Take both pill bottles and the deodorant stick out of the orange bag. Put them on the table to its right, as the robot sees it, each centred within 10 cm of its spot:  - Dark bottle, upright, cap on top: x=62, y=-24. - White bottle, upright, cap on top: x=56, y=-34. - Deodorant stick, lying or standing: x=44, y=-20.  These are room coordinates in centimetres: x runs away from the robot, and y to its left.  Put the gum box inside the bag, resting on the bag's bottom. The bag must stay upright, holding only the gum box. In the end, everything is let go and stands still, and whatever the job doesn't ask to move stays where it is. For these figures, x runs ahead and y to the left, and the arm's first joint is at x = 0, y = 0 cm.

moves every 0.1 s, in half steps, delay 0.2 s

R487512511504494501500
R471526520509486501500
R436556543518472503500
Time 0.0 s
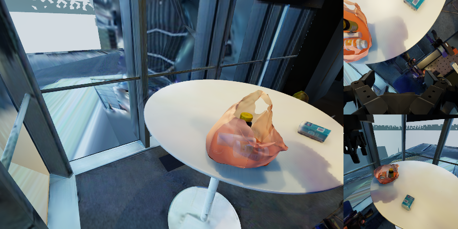C531 R621520328499600500598501480085

R407582563524458503500
R379608580533446504493
R357626593537436505493
R347636599542432506489
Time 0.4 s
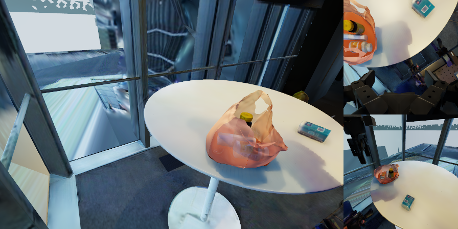C531 R613526334497600508600504493085

R339642601544428505489
R339644601544428505492
R338644599544428505493
R358638589537440503500
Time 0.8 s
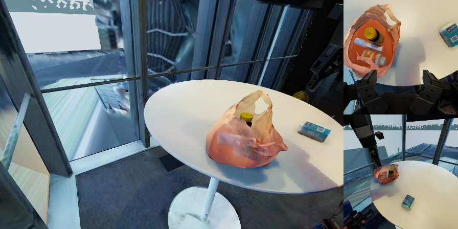C531 R595542348490596524597505522075

R376632579530450503500
R409612558520466502500
R435594541511478501500
R461566523506488500500
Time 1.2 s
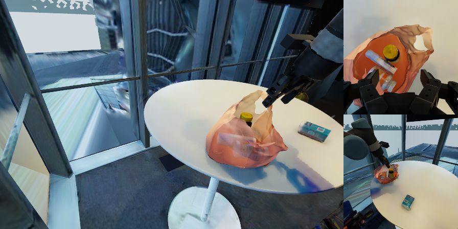C531 R578557359481592535589501545071

R478544511502494499500
R490526501
R495516497
R499512496
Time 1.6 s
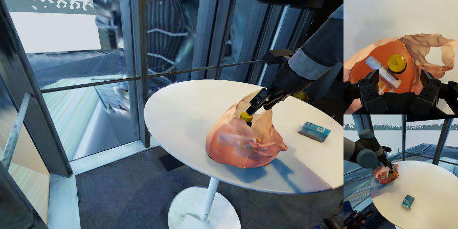C531 R573564363479590537587500549071

R500510494
R501508496
R501506496
R501504497
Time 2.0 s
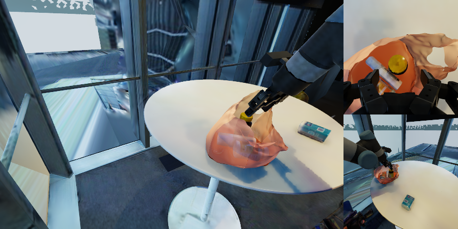C531 R573565362479591537587500550071

hold
hold
hold
hold
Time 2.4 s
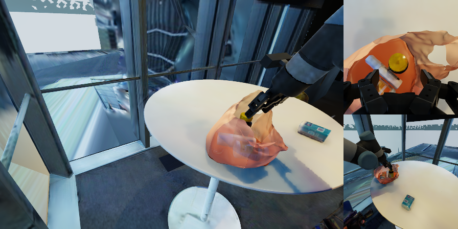C531 R573566362479591536587500550071

hold
R494512506
R489528512
R483550518
R477566526
R477570528
R478570530
R481558525
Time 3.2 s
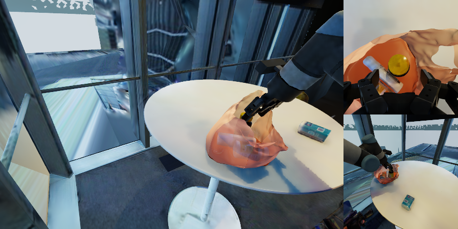C531 R571573364479591536587500550071

R486548521
R488532516501500502460
R493518511501500502460
R494508508501500502460
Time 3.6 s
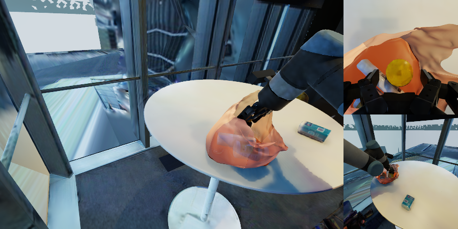C531 R569580367479591536587500550071

R495502506
R497500505500500500460
R497498505500500500460
R503484503500500500460
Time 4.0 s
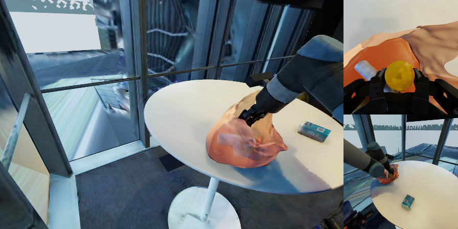C531 R569581367479591536587500550044

R508470504500500500460
R518434503
R528404504
R539370504
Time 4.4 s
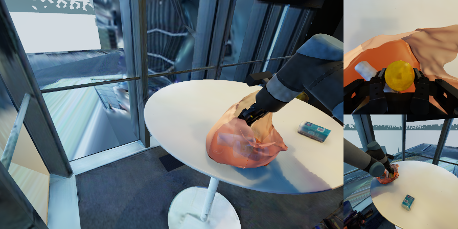C531 R569579367479591536587500550044

R545346505
R544358505
R539374504
R528412502
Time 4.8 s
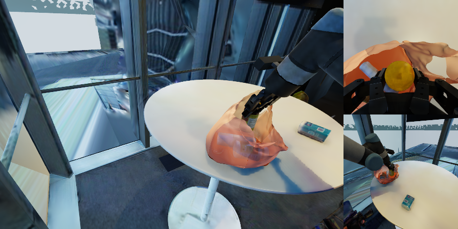C531 R573564368479591536587500550044

R519442500
R511466501
R506480500
R504488501
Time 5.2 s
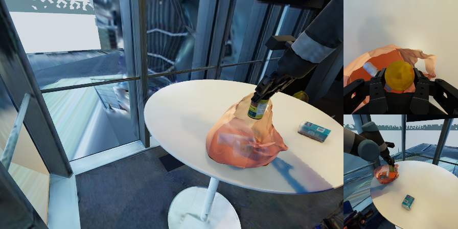C531 R576555368479591536587500550044

R503492501
R503494501
R503496501
hold
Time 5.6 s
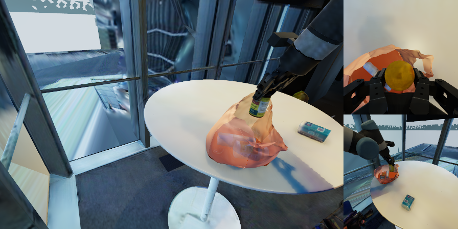C531 R577554368479591536587500550044

hold
hold
hold
hold
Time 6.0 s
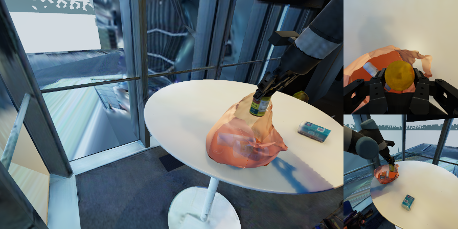C531 R577553368479591537587500550044

R504484499
R511464501
R531422505
R550384512
R585374530
R613374546
R644410570
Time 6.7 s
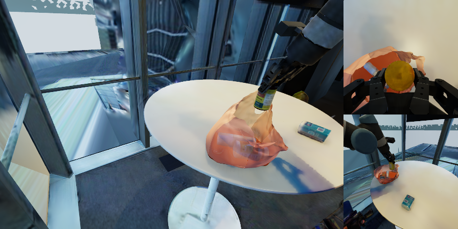C531 R581544369479591536587500550044

R667446590
R670492612
R667526630
R647558647
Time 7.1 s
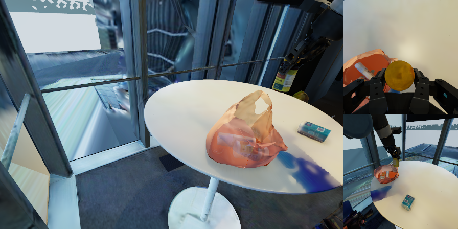C531 R599533379479591536587500550044

R630582658
R608602669
R591614675
R575634663
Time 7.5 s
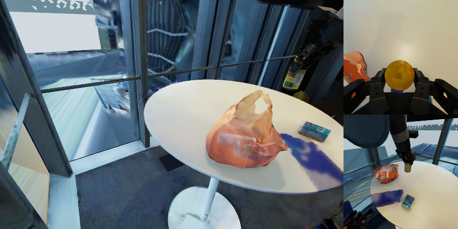C531 R616540396479591536587500550044

R562650650
R546660618
R533664586
R521650554
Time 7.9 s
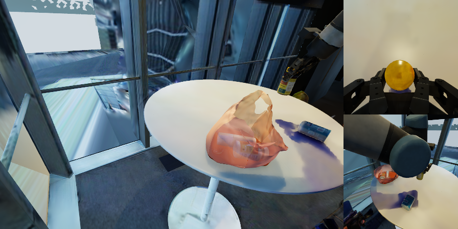C531 R625556416479591537587500550044

R512636532
R507610515
R502588506
R500562500
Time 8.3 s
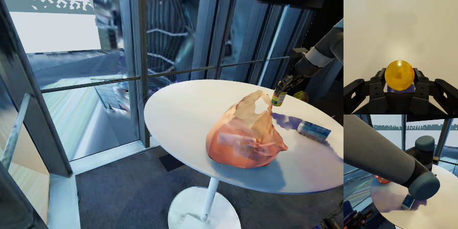C531 R627573422479590537587500550044

R499540498
R499526496498500501530
R499518496498500501530
R499514496498500501530
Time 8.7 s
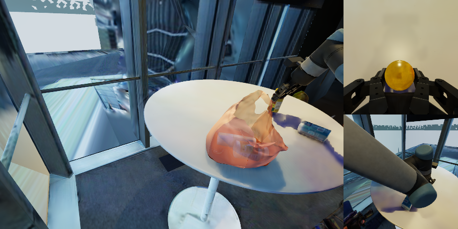C531 R627579423479590537587500550044

R501512496498500501530
R501510496498500501525
R501506497500500500510
R499504498
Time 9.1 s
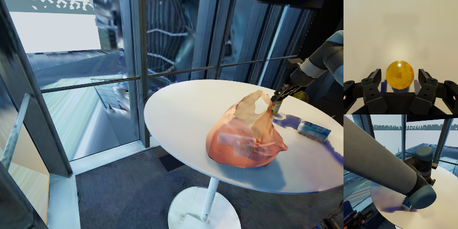C531 R627580423479591537587500550074

hold
hold
hold
hold
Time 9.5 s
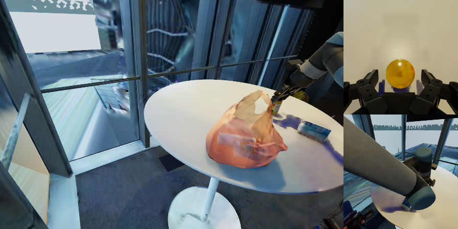C531 R627581422479591537587500550074

hold
R501478497
R502458493
R497422470500494500500
R489388447500488500500
R471378402503474501495
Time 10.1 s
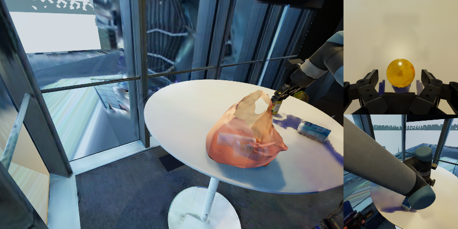C531 R627579422479591536586500550074

R453380364503460503495
R436390331504450505491
R424400312504442505491
R407412305504438505491
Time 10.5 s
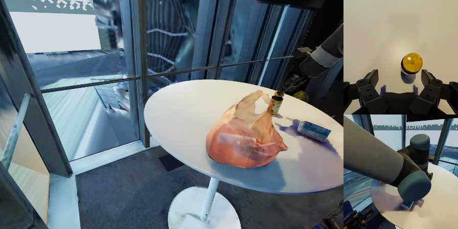C531 R623565410474590534580500560070

R393422301504434507492
R372438308504430507491
R356452315504428507491
R335476330504428507491
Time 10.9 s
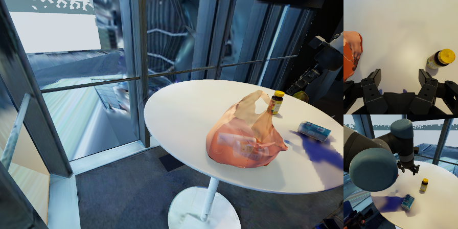C531 R612554386464589527562501579061

R323494344504428507492
R312530369504436505492
R308558389504442505493
R316596424503456503500
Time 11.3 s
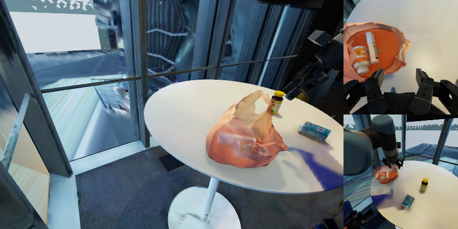C531 R592552367455588517536501593053

R327626452501468504500
R352634476501480502500
R373634490501488502500
R403612497
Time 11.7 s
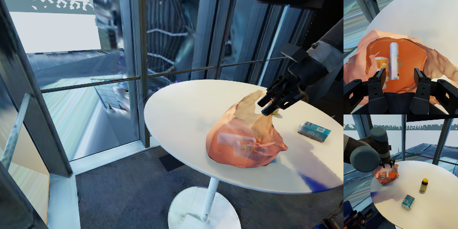C531 R571564359451587509519500598049

R425588503
R451556503
R470532503
R482516504
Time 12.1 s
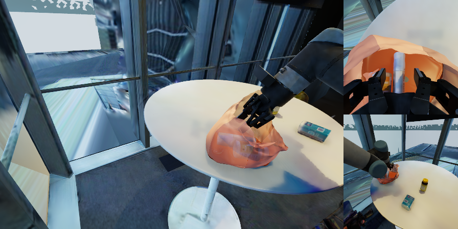C531 R560577358451587508516500599049

R490506503
R494500502
hold
R500496500
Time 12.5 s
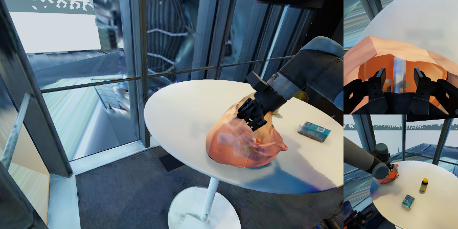C531 R557580359451587508516500599049

R502496499
R504496499
R504496499
R503496501
R503498501
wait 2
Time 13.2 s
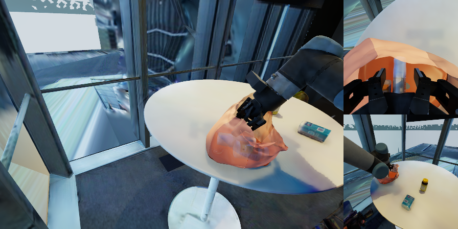C531 R557579359451587508516500599049

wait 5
R489520499
R479538498
R468558500
R460572500
R463568501
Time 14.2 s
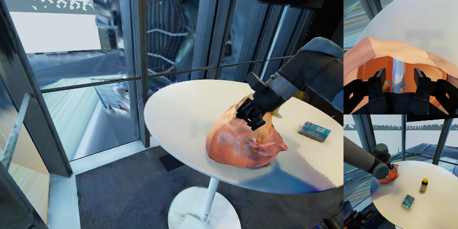C531 R556582359450586508516500599049

R465560503
R475542502500500500460
R484528501500500500460
R489516499500500500460
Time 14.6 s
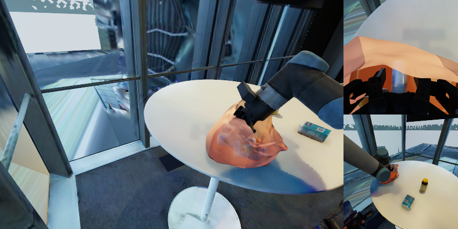C531 R552589359450586508516500599049

R493510498
R495506497500498500464
R495504497499498498473
R505492496499498498473
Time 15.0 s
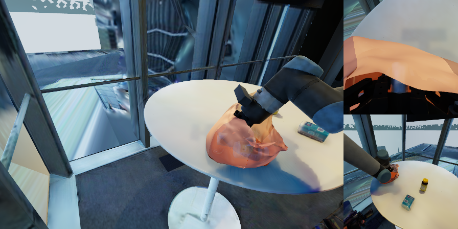C531 R551591360450586508516500599027

R513482496499500498473
R530456495
R544432494
R565400492
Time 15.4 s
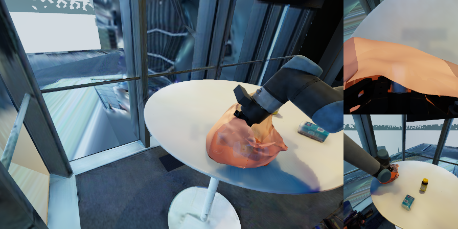C531 R552590359451587508516500599027

R579376492
R587364489
R589360489
R577380490
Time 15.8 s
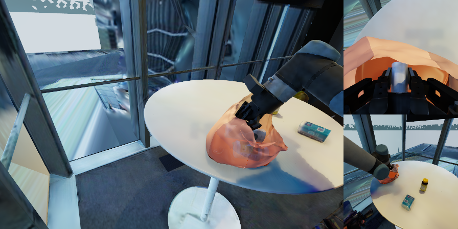C531 R559578359451587508516500599027

R564402490
R544434492
R528458495
R516476497
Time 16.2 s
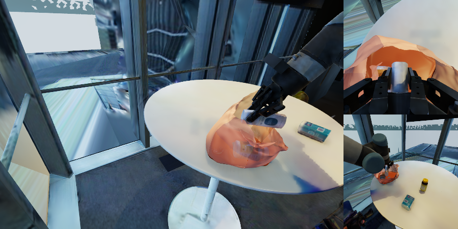C531 R568564358451587508516500599027

R508486499
R504492501
hold
hold
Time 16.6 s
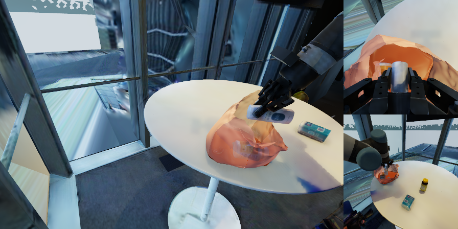C531 R570561357451587508516500599027

hold
R498502501
R498502501
R498504501
R497504499
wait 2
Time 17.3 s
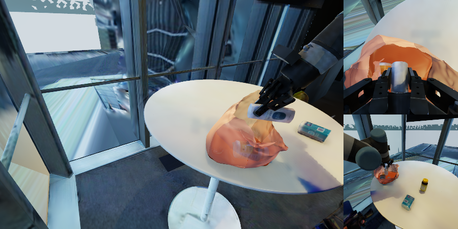C531 R570561358451587508516500599027

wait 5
R523504499500494500490
R546510498500486500490
R597520496500472500490
R644528497500460500490
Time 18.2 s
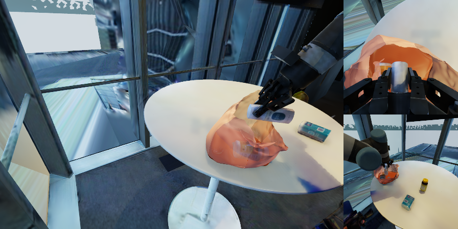C531 R571562358451587508515500599027

R685536496498450501490
R714540493499442503490
R730544492499438503490
R740546489499434503490
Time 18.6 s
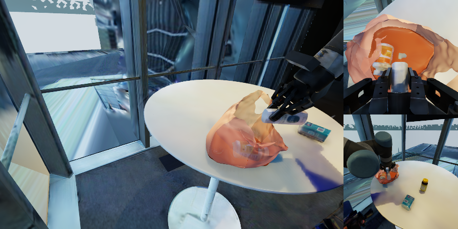C531 R588566358451587499497500600027

R742546489499434504490
R742544489501434502490
R715560491501440502490
R691574492501448502490
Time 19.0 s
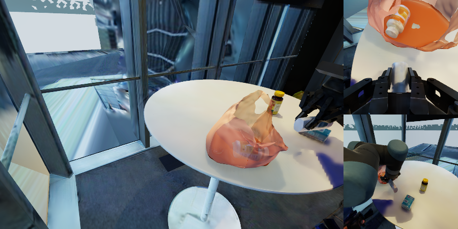C531 R617572357453587485470501595027

R639590494501462502490
R595602495501474502490
R556592497501486502490
R531580499501492502490
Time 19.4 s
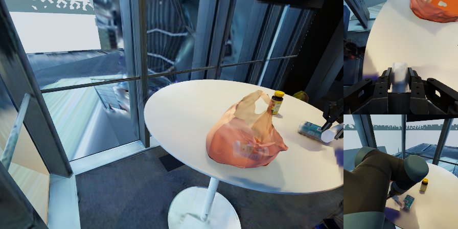C531 R638581356457587476451500587027

R516556499
R508536499
R506520498498500501526
R504512499498502501526
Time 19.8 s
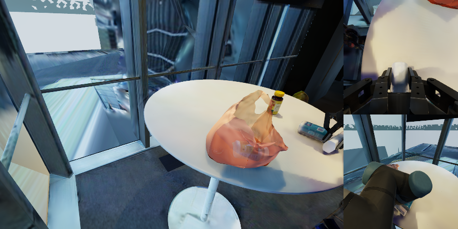C531 R641590356457587474448500585027

R504506499498502501526
R504504499500502500526
R502502499500500500521
R502502499500500500506
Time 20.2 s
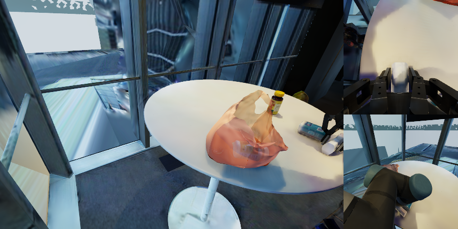C531 R642591356457586474448500586047

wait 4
R501478502
R503456503
R484426503497508499500
R467402502496516499500
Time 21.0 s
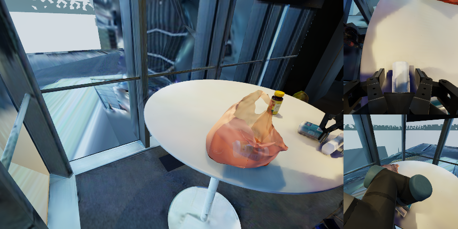C531 R642590355457586474448500586053

R415404495491532497506
R366412488488546495506
R322424481484558497510
R292434473482566495510
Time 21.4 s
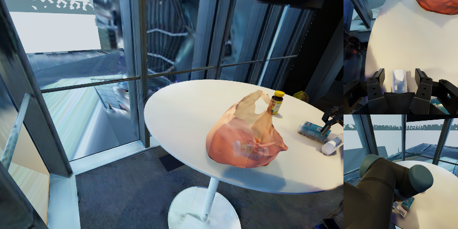C531 R636580355455586475456503590053

R276440468480570496508
R267444465478572496508
R267458465478570496507
R268472464480566498507
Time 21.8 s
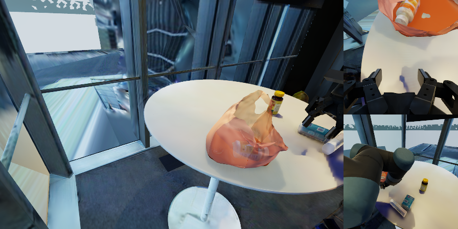C531 R612573353452586481483511598063

R296506466485552498505
R323538470489538499500
R366552475492522501500
R402556481496512501500
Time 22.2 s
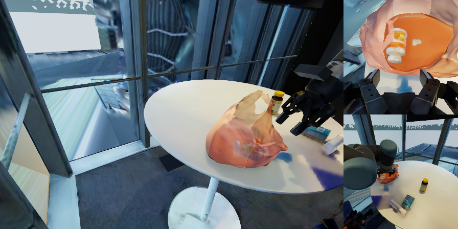C531 R586571349449585488509519598069

R437542486498506501500
R462526491
R479514494
R488506495
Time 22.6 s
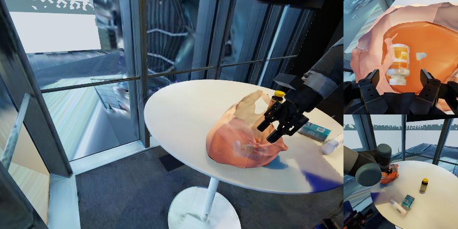C531 R575577347448585489514520597070

R492502496
R494502495
R495500497
hold
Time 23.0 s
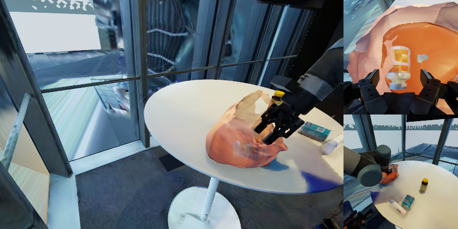C531 R574578347448585490514520597070

hold
hold
hold
hold
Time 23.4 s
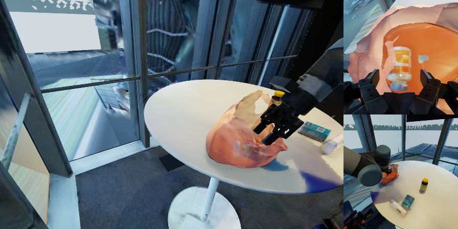C531 R573578347448585489514521597070

hold
R489512499500502500500
R477522499500504500500
R461542497
R452558494500506500500
R451564492
R453566492
R463558491
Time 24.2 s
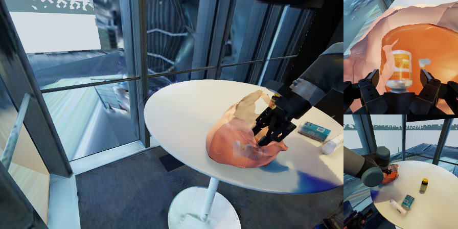C531 R569583347448585490516521597070

R470548493
R481534493500500500460
R488522495500500500460
R495514497500500500460
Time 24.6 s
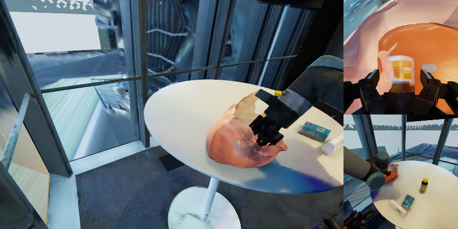C531 R564590346448585491517521596070

R499508498
R499504498500500500460
R501504497500500500460
R505490503499500498460
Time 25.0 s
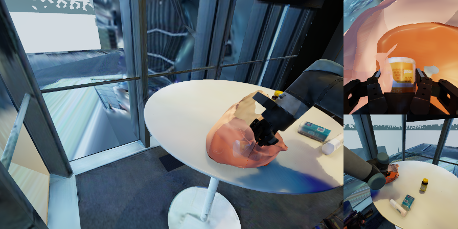C531 R563591346447585491516520597052

R507476510499500498460
R514440525
R521408541
R527374559
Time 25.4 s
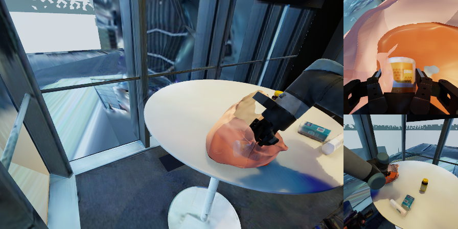C531 R563589346448585490516521596052

R533350571
R531358566
R529374558
R521410540
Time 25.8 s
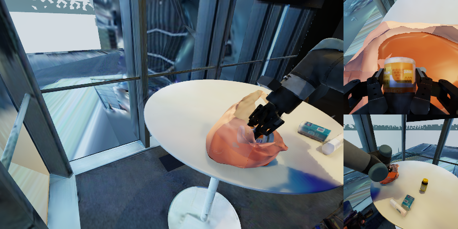C531 R566575353448585490516521596052

R515442527
R509466516
R506480511
R504490507
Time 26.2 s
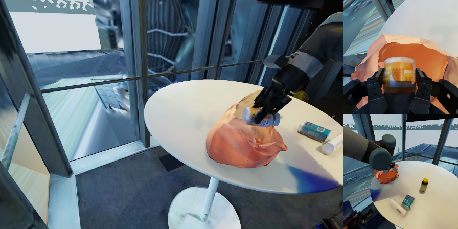C531 R569565357448585490516521596052

R501496504
hold
R499504498
R497506499
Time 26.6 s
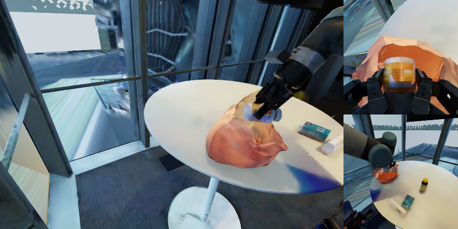C531 R569563358448585491517521596052

R499506496
R499506496
R499506496
R499506496
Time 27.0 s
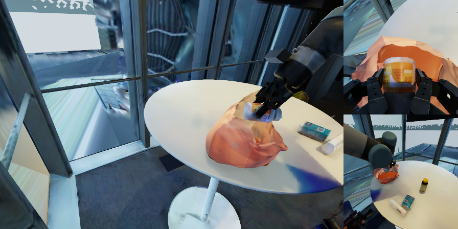C531 R569563358448585491517520597052

R499504496
R499502496
hold
hold
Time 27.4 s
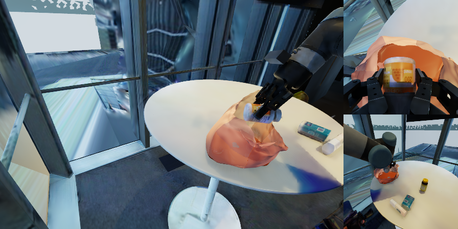C531 R569564358448585491517520596052

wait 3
R505480509
R508462518
R526420542499502496490
R544382566498502492490
R583366589493504479490
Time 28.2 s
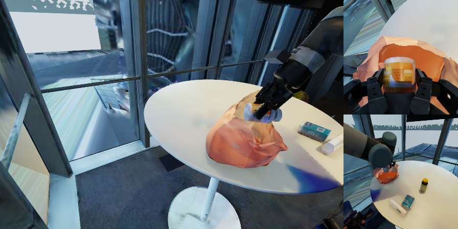C531 R569562358448585490516521596052

R615360606489506464490
R653384613483510447490
R682408617478512431490
R702440616475514420490
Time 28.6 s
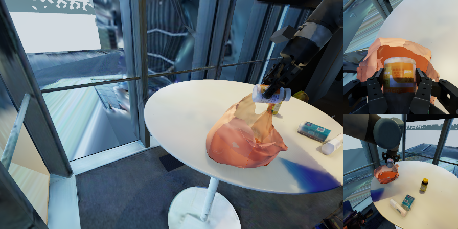C531 R579547369457589487521523595052

R715464617472514412490
R721490615471514408490
R723512614471514408490
R718536613471514408490
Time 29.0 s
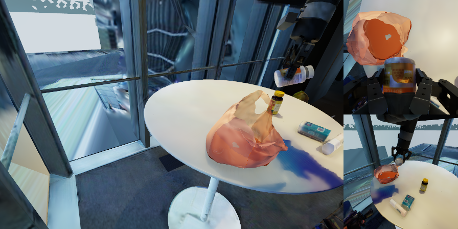C531 R603541383488597478534524591052

R715556610472514410490
R708578608473514414490
R703594604473514416490
R696610602474514418490
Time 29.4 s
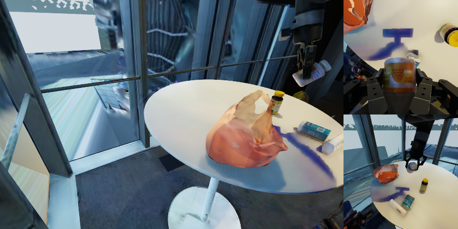C531 R628546396523591466548520586052

R691622599475514420490
R684628597473512422490
R679632595475512426490
R654638581480510435490
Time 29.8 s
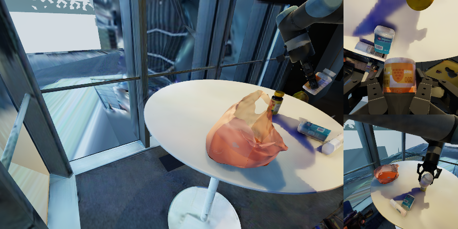C531 R651560407549574454558511581052

R631642568483508447490
R592638546488506462490
R562630531492504475490
R537606518496502487490
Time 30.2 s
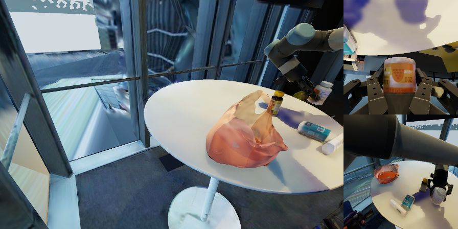C531 R669576417564555446563503577052

R523584512498502492490
R515556508
R510534505
R508518504502500499522
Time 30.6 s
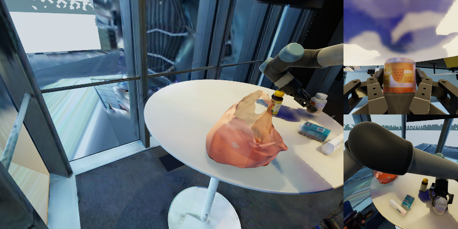C531 R672589418566550444564501577052

R508510504502500499522
R508506504502500499522
R507504502502500499522
R507502502500500500519
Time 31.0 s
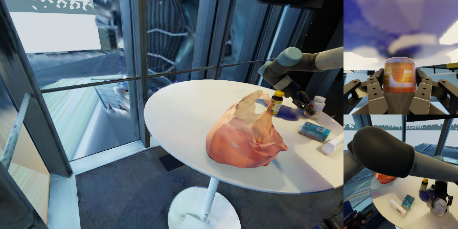C531 R672591419567550444564500577056

R504502501
hold
hold
hold
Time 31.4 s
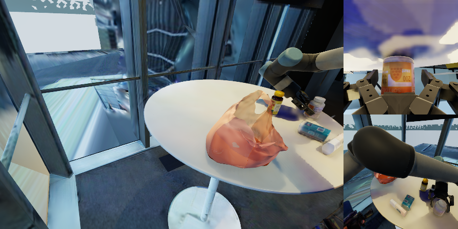C531 R673591419567550445564500577074

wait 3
R497476503
R495454504
R490402509
R485354513
R478318509506500505500
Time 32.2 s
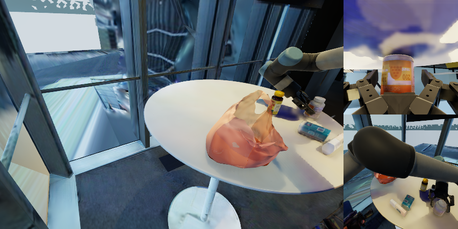C531 R673589419567549444564501577074

R472296505511502507500
R461322477526504523500
R453354452541506537500
R445414419559508555500
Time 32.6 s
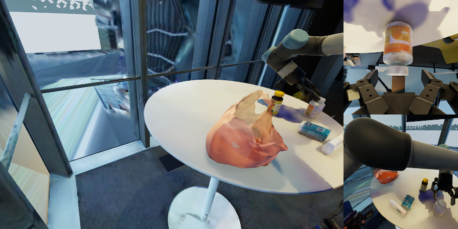C531 R671568420565552445564501576074

R442466395572510568500
R440512376581512577500
R439542368585512582500
R438560362588512586506
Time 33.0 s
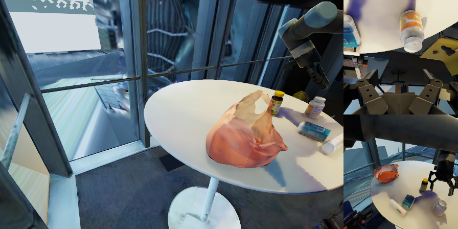C531 R665559410548577458568498573074

R437568360588512586506
R436570363588512586507
R436570365587512584507
R440574385577512572500
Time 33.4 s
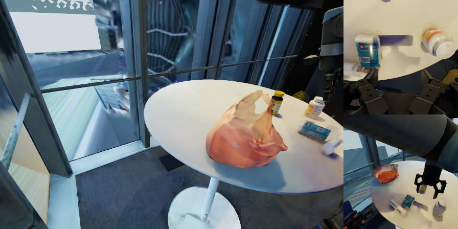C531 R658567394514598488573498568079

R445578404568510562500
R455574437549506543500
R466568465532504528500
R478546482517502515500
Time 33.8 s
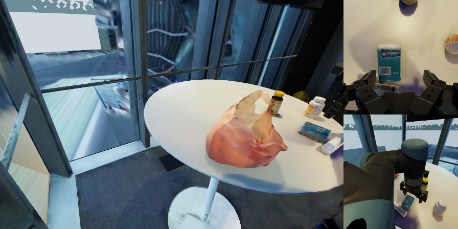C531 R651577381484597519577500564081

R485530492509502508500
R492516496
R495508497
R497504497
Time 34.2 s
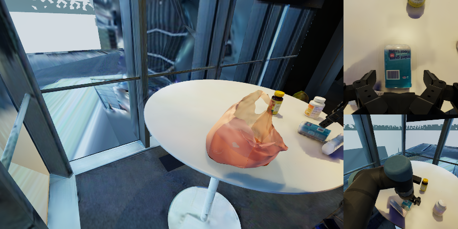C531 R649583379479594526577500563081

R497502497
hold
hold
hold
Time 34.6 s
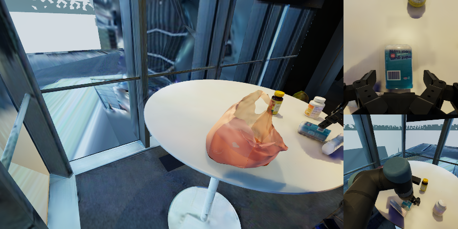C531 R649583379478594526578500563081

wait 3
R495516506502498499500
R491534511
R486552515
R481566519
R482562516
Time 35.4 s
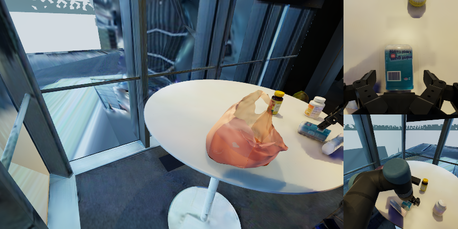C531 R648585379478594527578500563081

R483556514
R488540508497498499460
R491528505497498499460
R494518502497498499460
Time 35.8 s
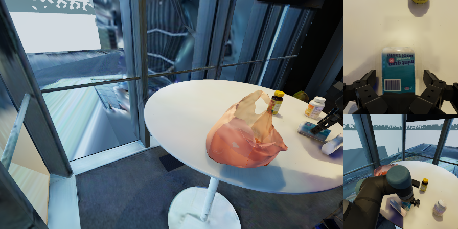C531 R646592381478594527577500563081

R496510501
R499506503500498500460
R498500501500498500460
R493486498500498500460
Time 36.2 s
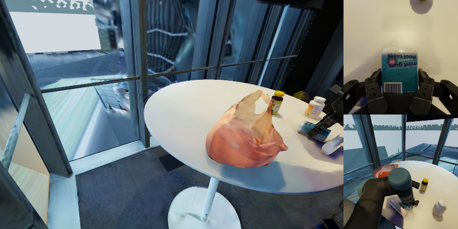C531 R646594381478594526577500564057

R487474498500498500460
R473442494
R460414492
R446384490
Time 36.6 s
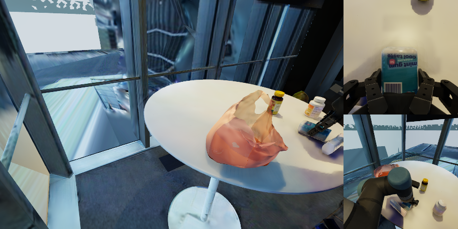C531 R645592381478594526577500564057

R438364488
R440372490
R449388491
R464422492
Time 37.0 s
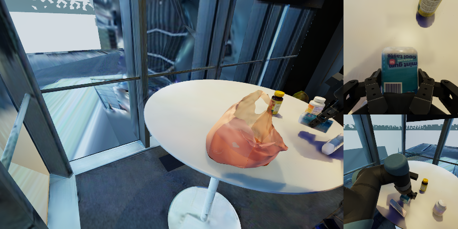C531 R639579380478594526577501564057

R476450497
R487472500
R492484501
R496490501
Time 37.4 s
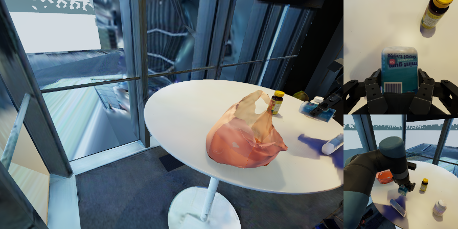C531 R635570379478594526577501564057

R497494503
R499494503
R499496503
hold
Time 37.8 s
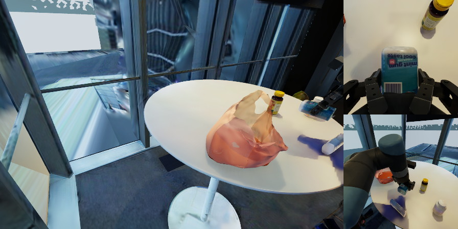C531 R634569379478594526577500564057

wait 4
R485494486500496500490
R470486472500490500490
R433470441500476500490
R402456416500462500490
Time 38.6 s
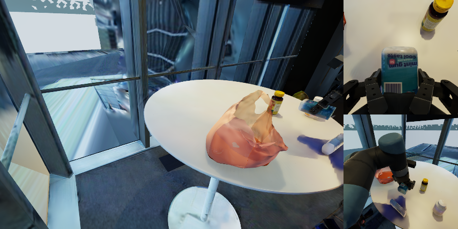C531 R633568378478594526576500565057

R366448395498450501490
R339444381498440501490
R311454388498432501490
R294464399500428500490
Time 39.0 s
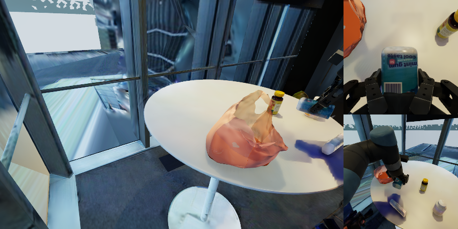C531 R621563369474594522565500576057

R284496428500428500490
R277526453500430500490
R294574471500442500490
R312614484500452500490
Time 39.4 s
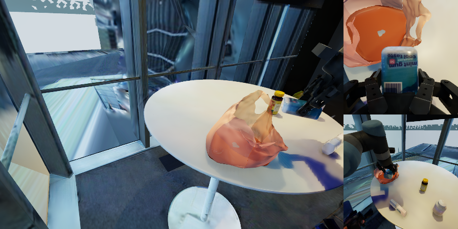C531 R596559358469594514540500592057

R350642489500466500490
R380658492500478500490
R413652492500486500490
R437640493498494501490
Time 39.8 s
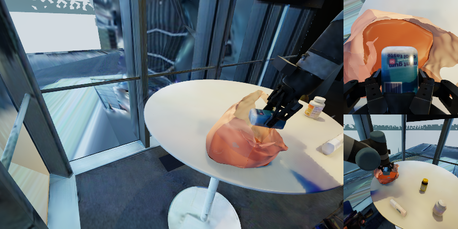C531 R575573356467594508521500598057

R458614492
R470590493
R483562493
R490540495
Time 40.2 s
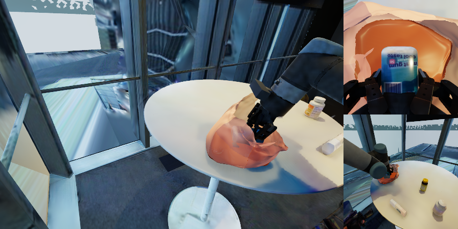C531 R567588356466594507519500598057

R496524495500500500516
R499516496500500500516
R501512496500500500516
R501510496500500500516
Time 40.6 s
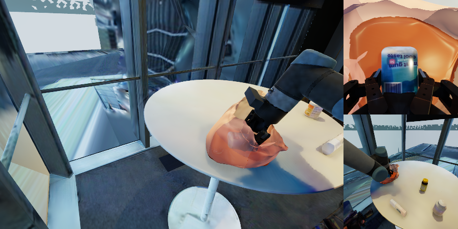C531 R566592356466594507519500598057

R503508495498500501515
R501506496
R501502497
hold
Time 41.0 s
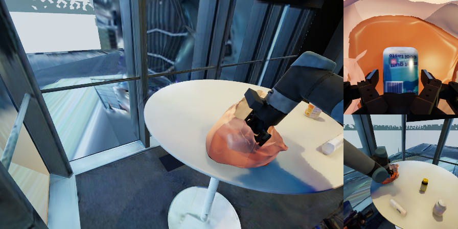C531 R566593356466594507519500598072

hold
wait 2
R507478502
R513458502
R527410504
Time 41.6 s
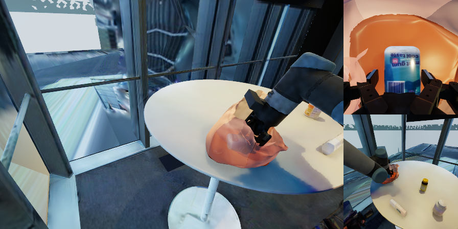C531 R566593355466594506519501598073

R540368506
R549332508
R555310508
R554316506
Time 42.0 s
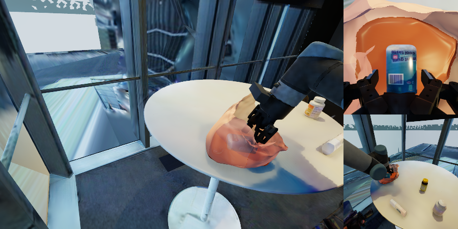C531 R570582355466594505519501598073

R550330505
R541362504
R531390505
R520424504
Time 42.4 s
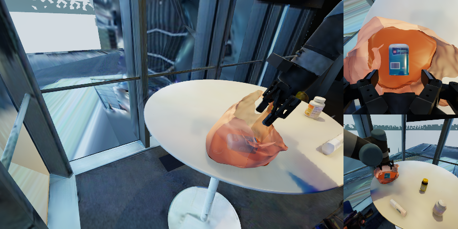C531 R576562356466594505519501598073

R511452503
R505470503
R503482503
R501488504
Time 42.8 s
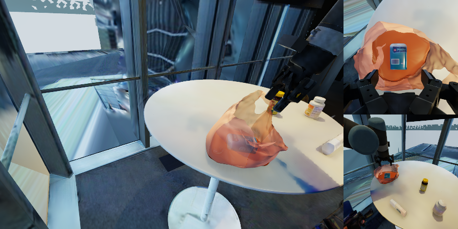C531 R579554356466594505519501598073

R501490504
R499492504
R499494503
hold
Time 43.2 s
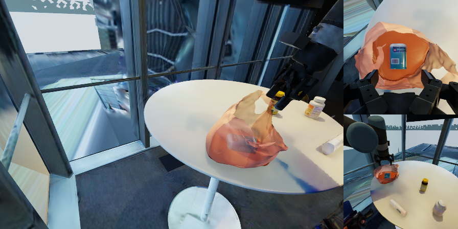C531 R579553356466594506519501598073

hold
hold
hold
hold
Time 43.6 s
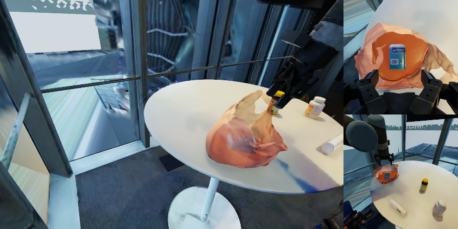C531 R579552356466594506519500598073

hold
hold
hold
hold
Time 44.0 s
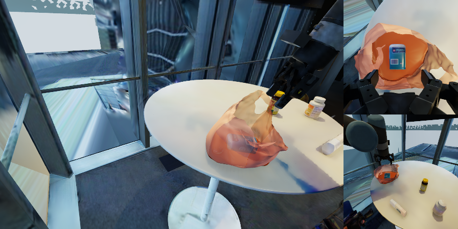C531 R579552357466594506519500598073

hold
hold
hold
hold
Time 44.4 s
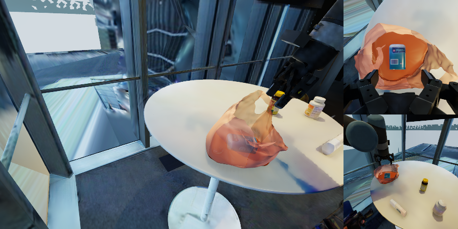C531 R579552357466594506519500598073

hold
hold
hold
hold
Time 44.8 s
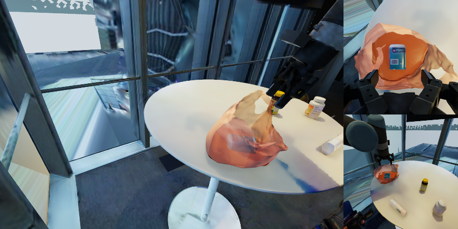C531 R579552356466594506519500598073

done
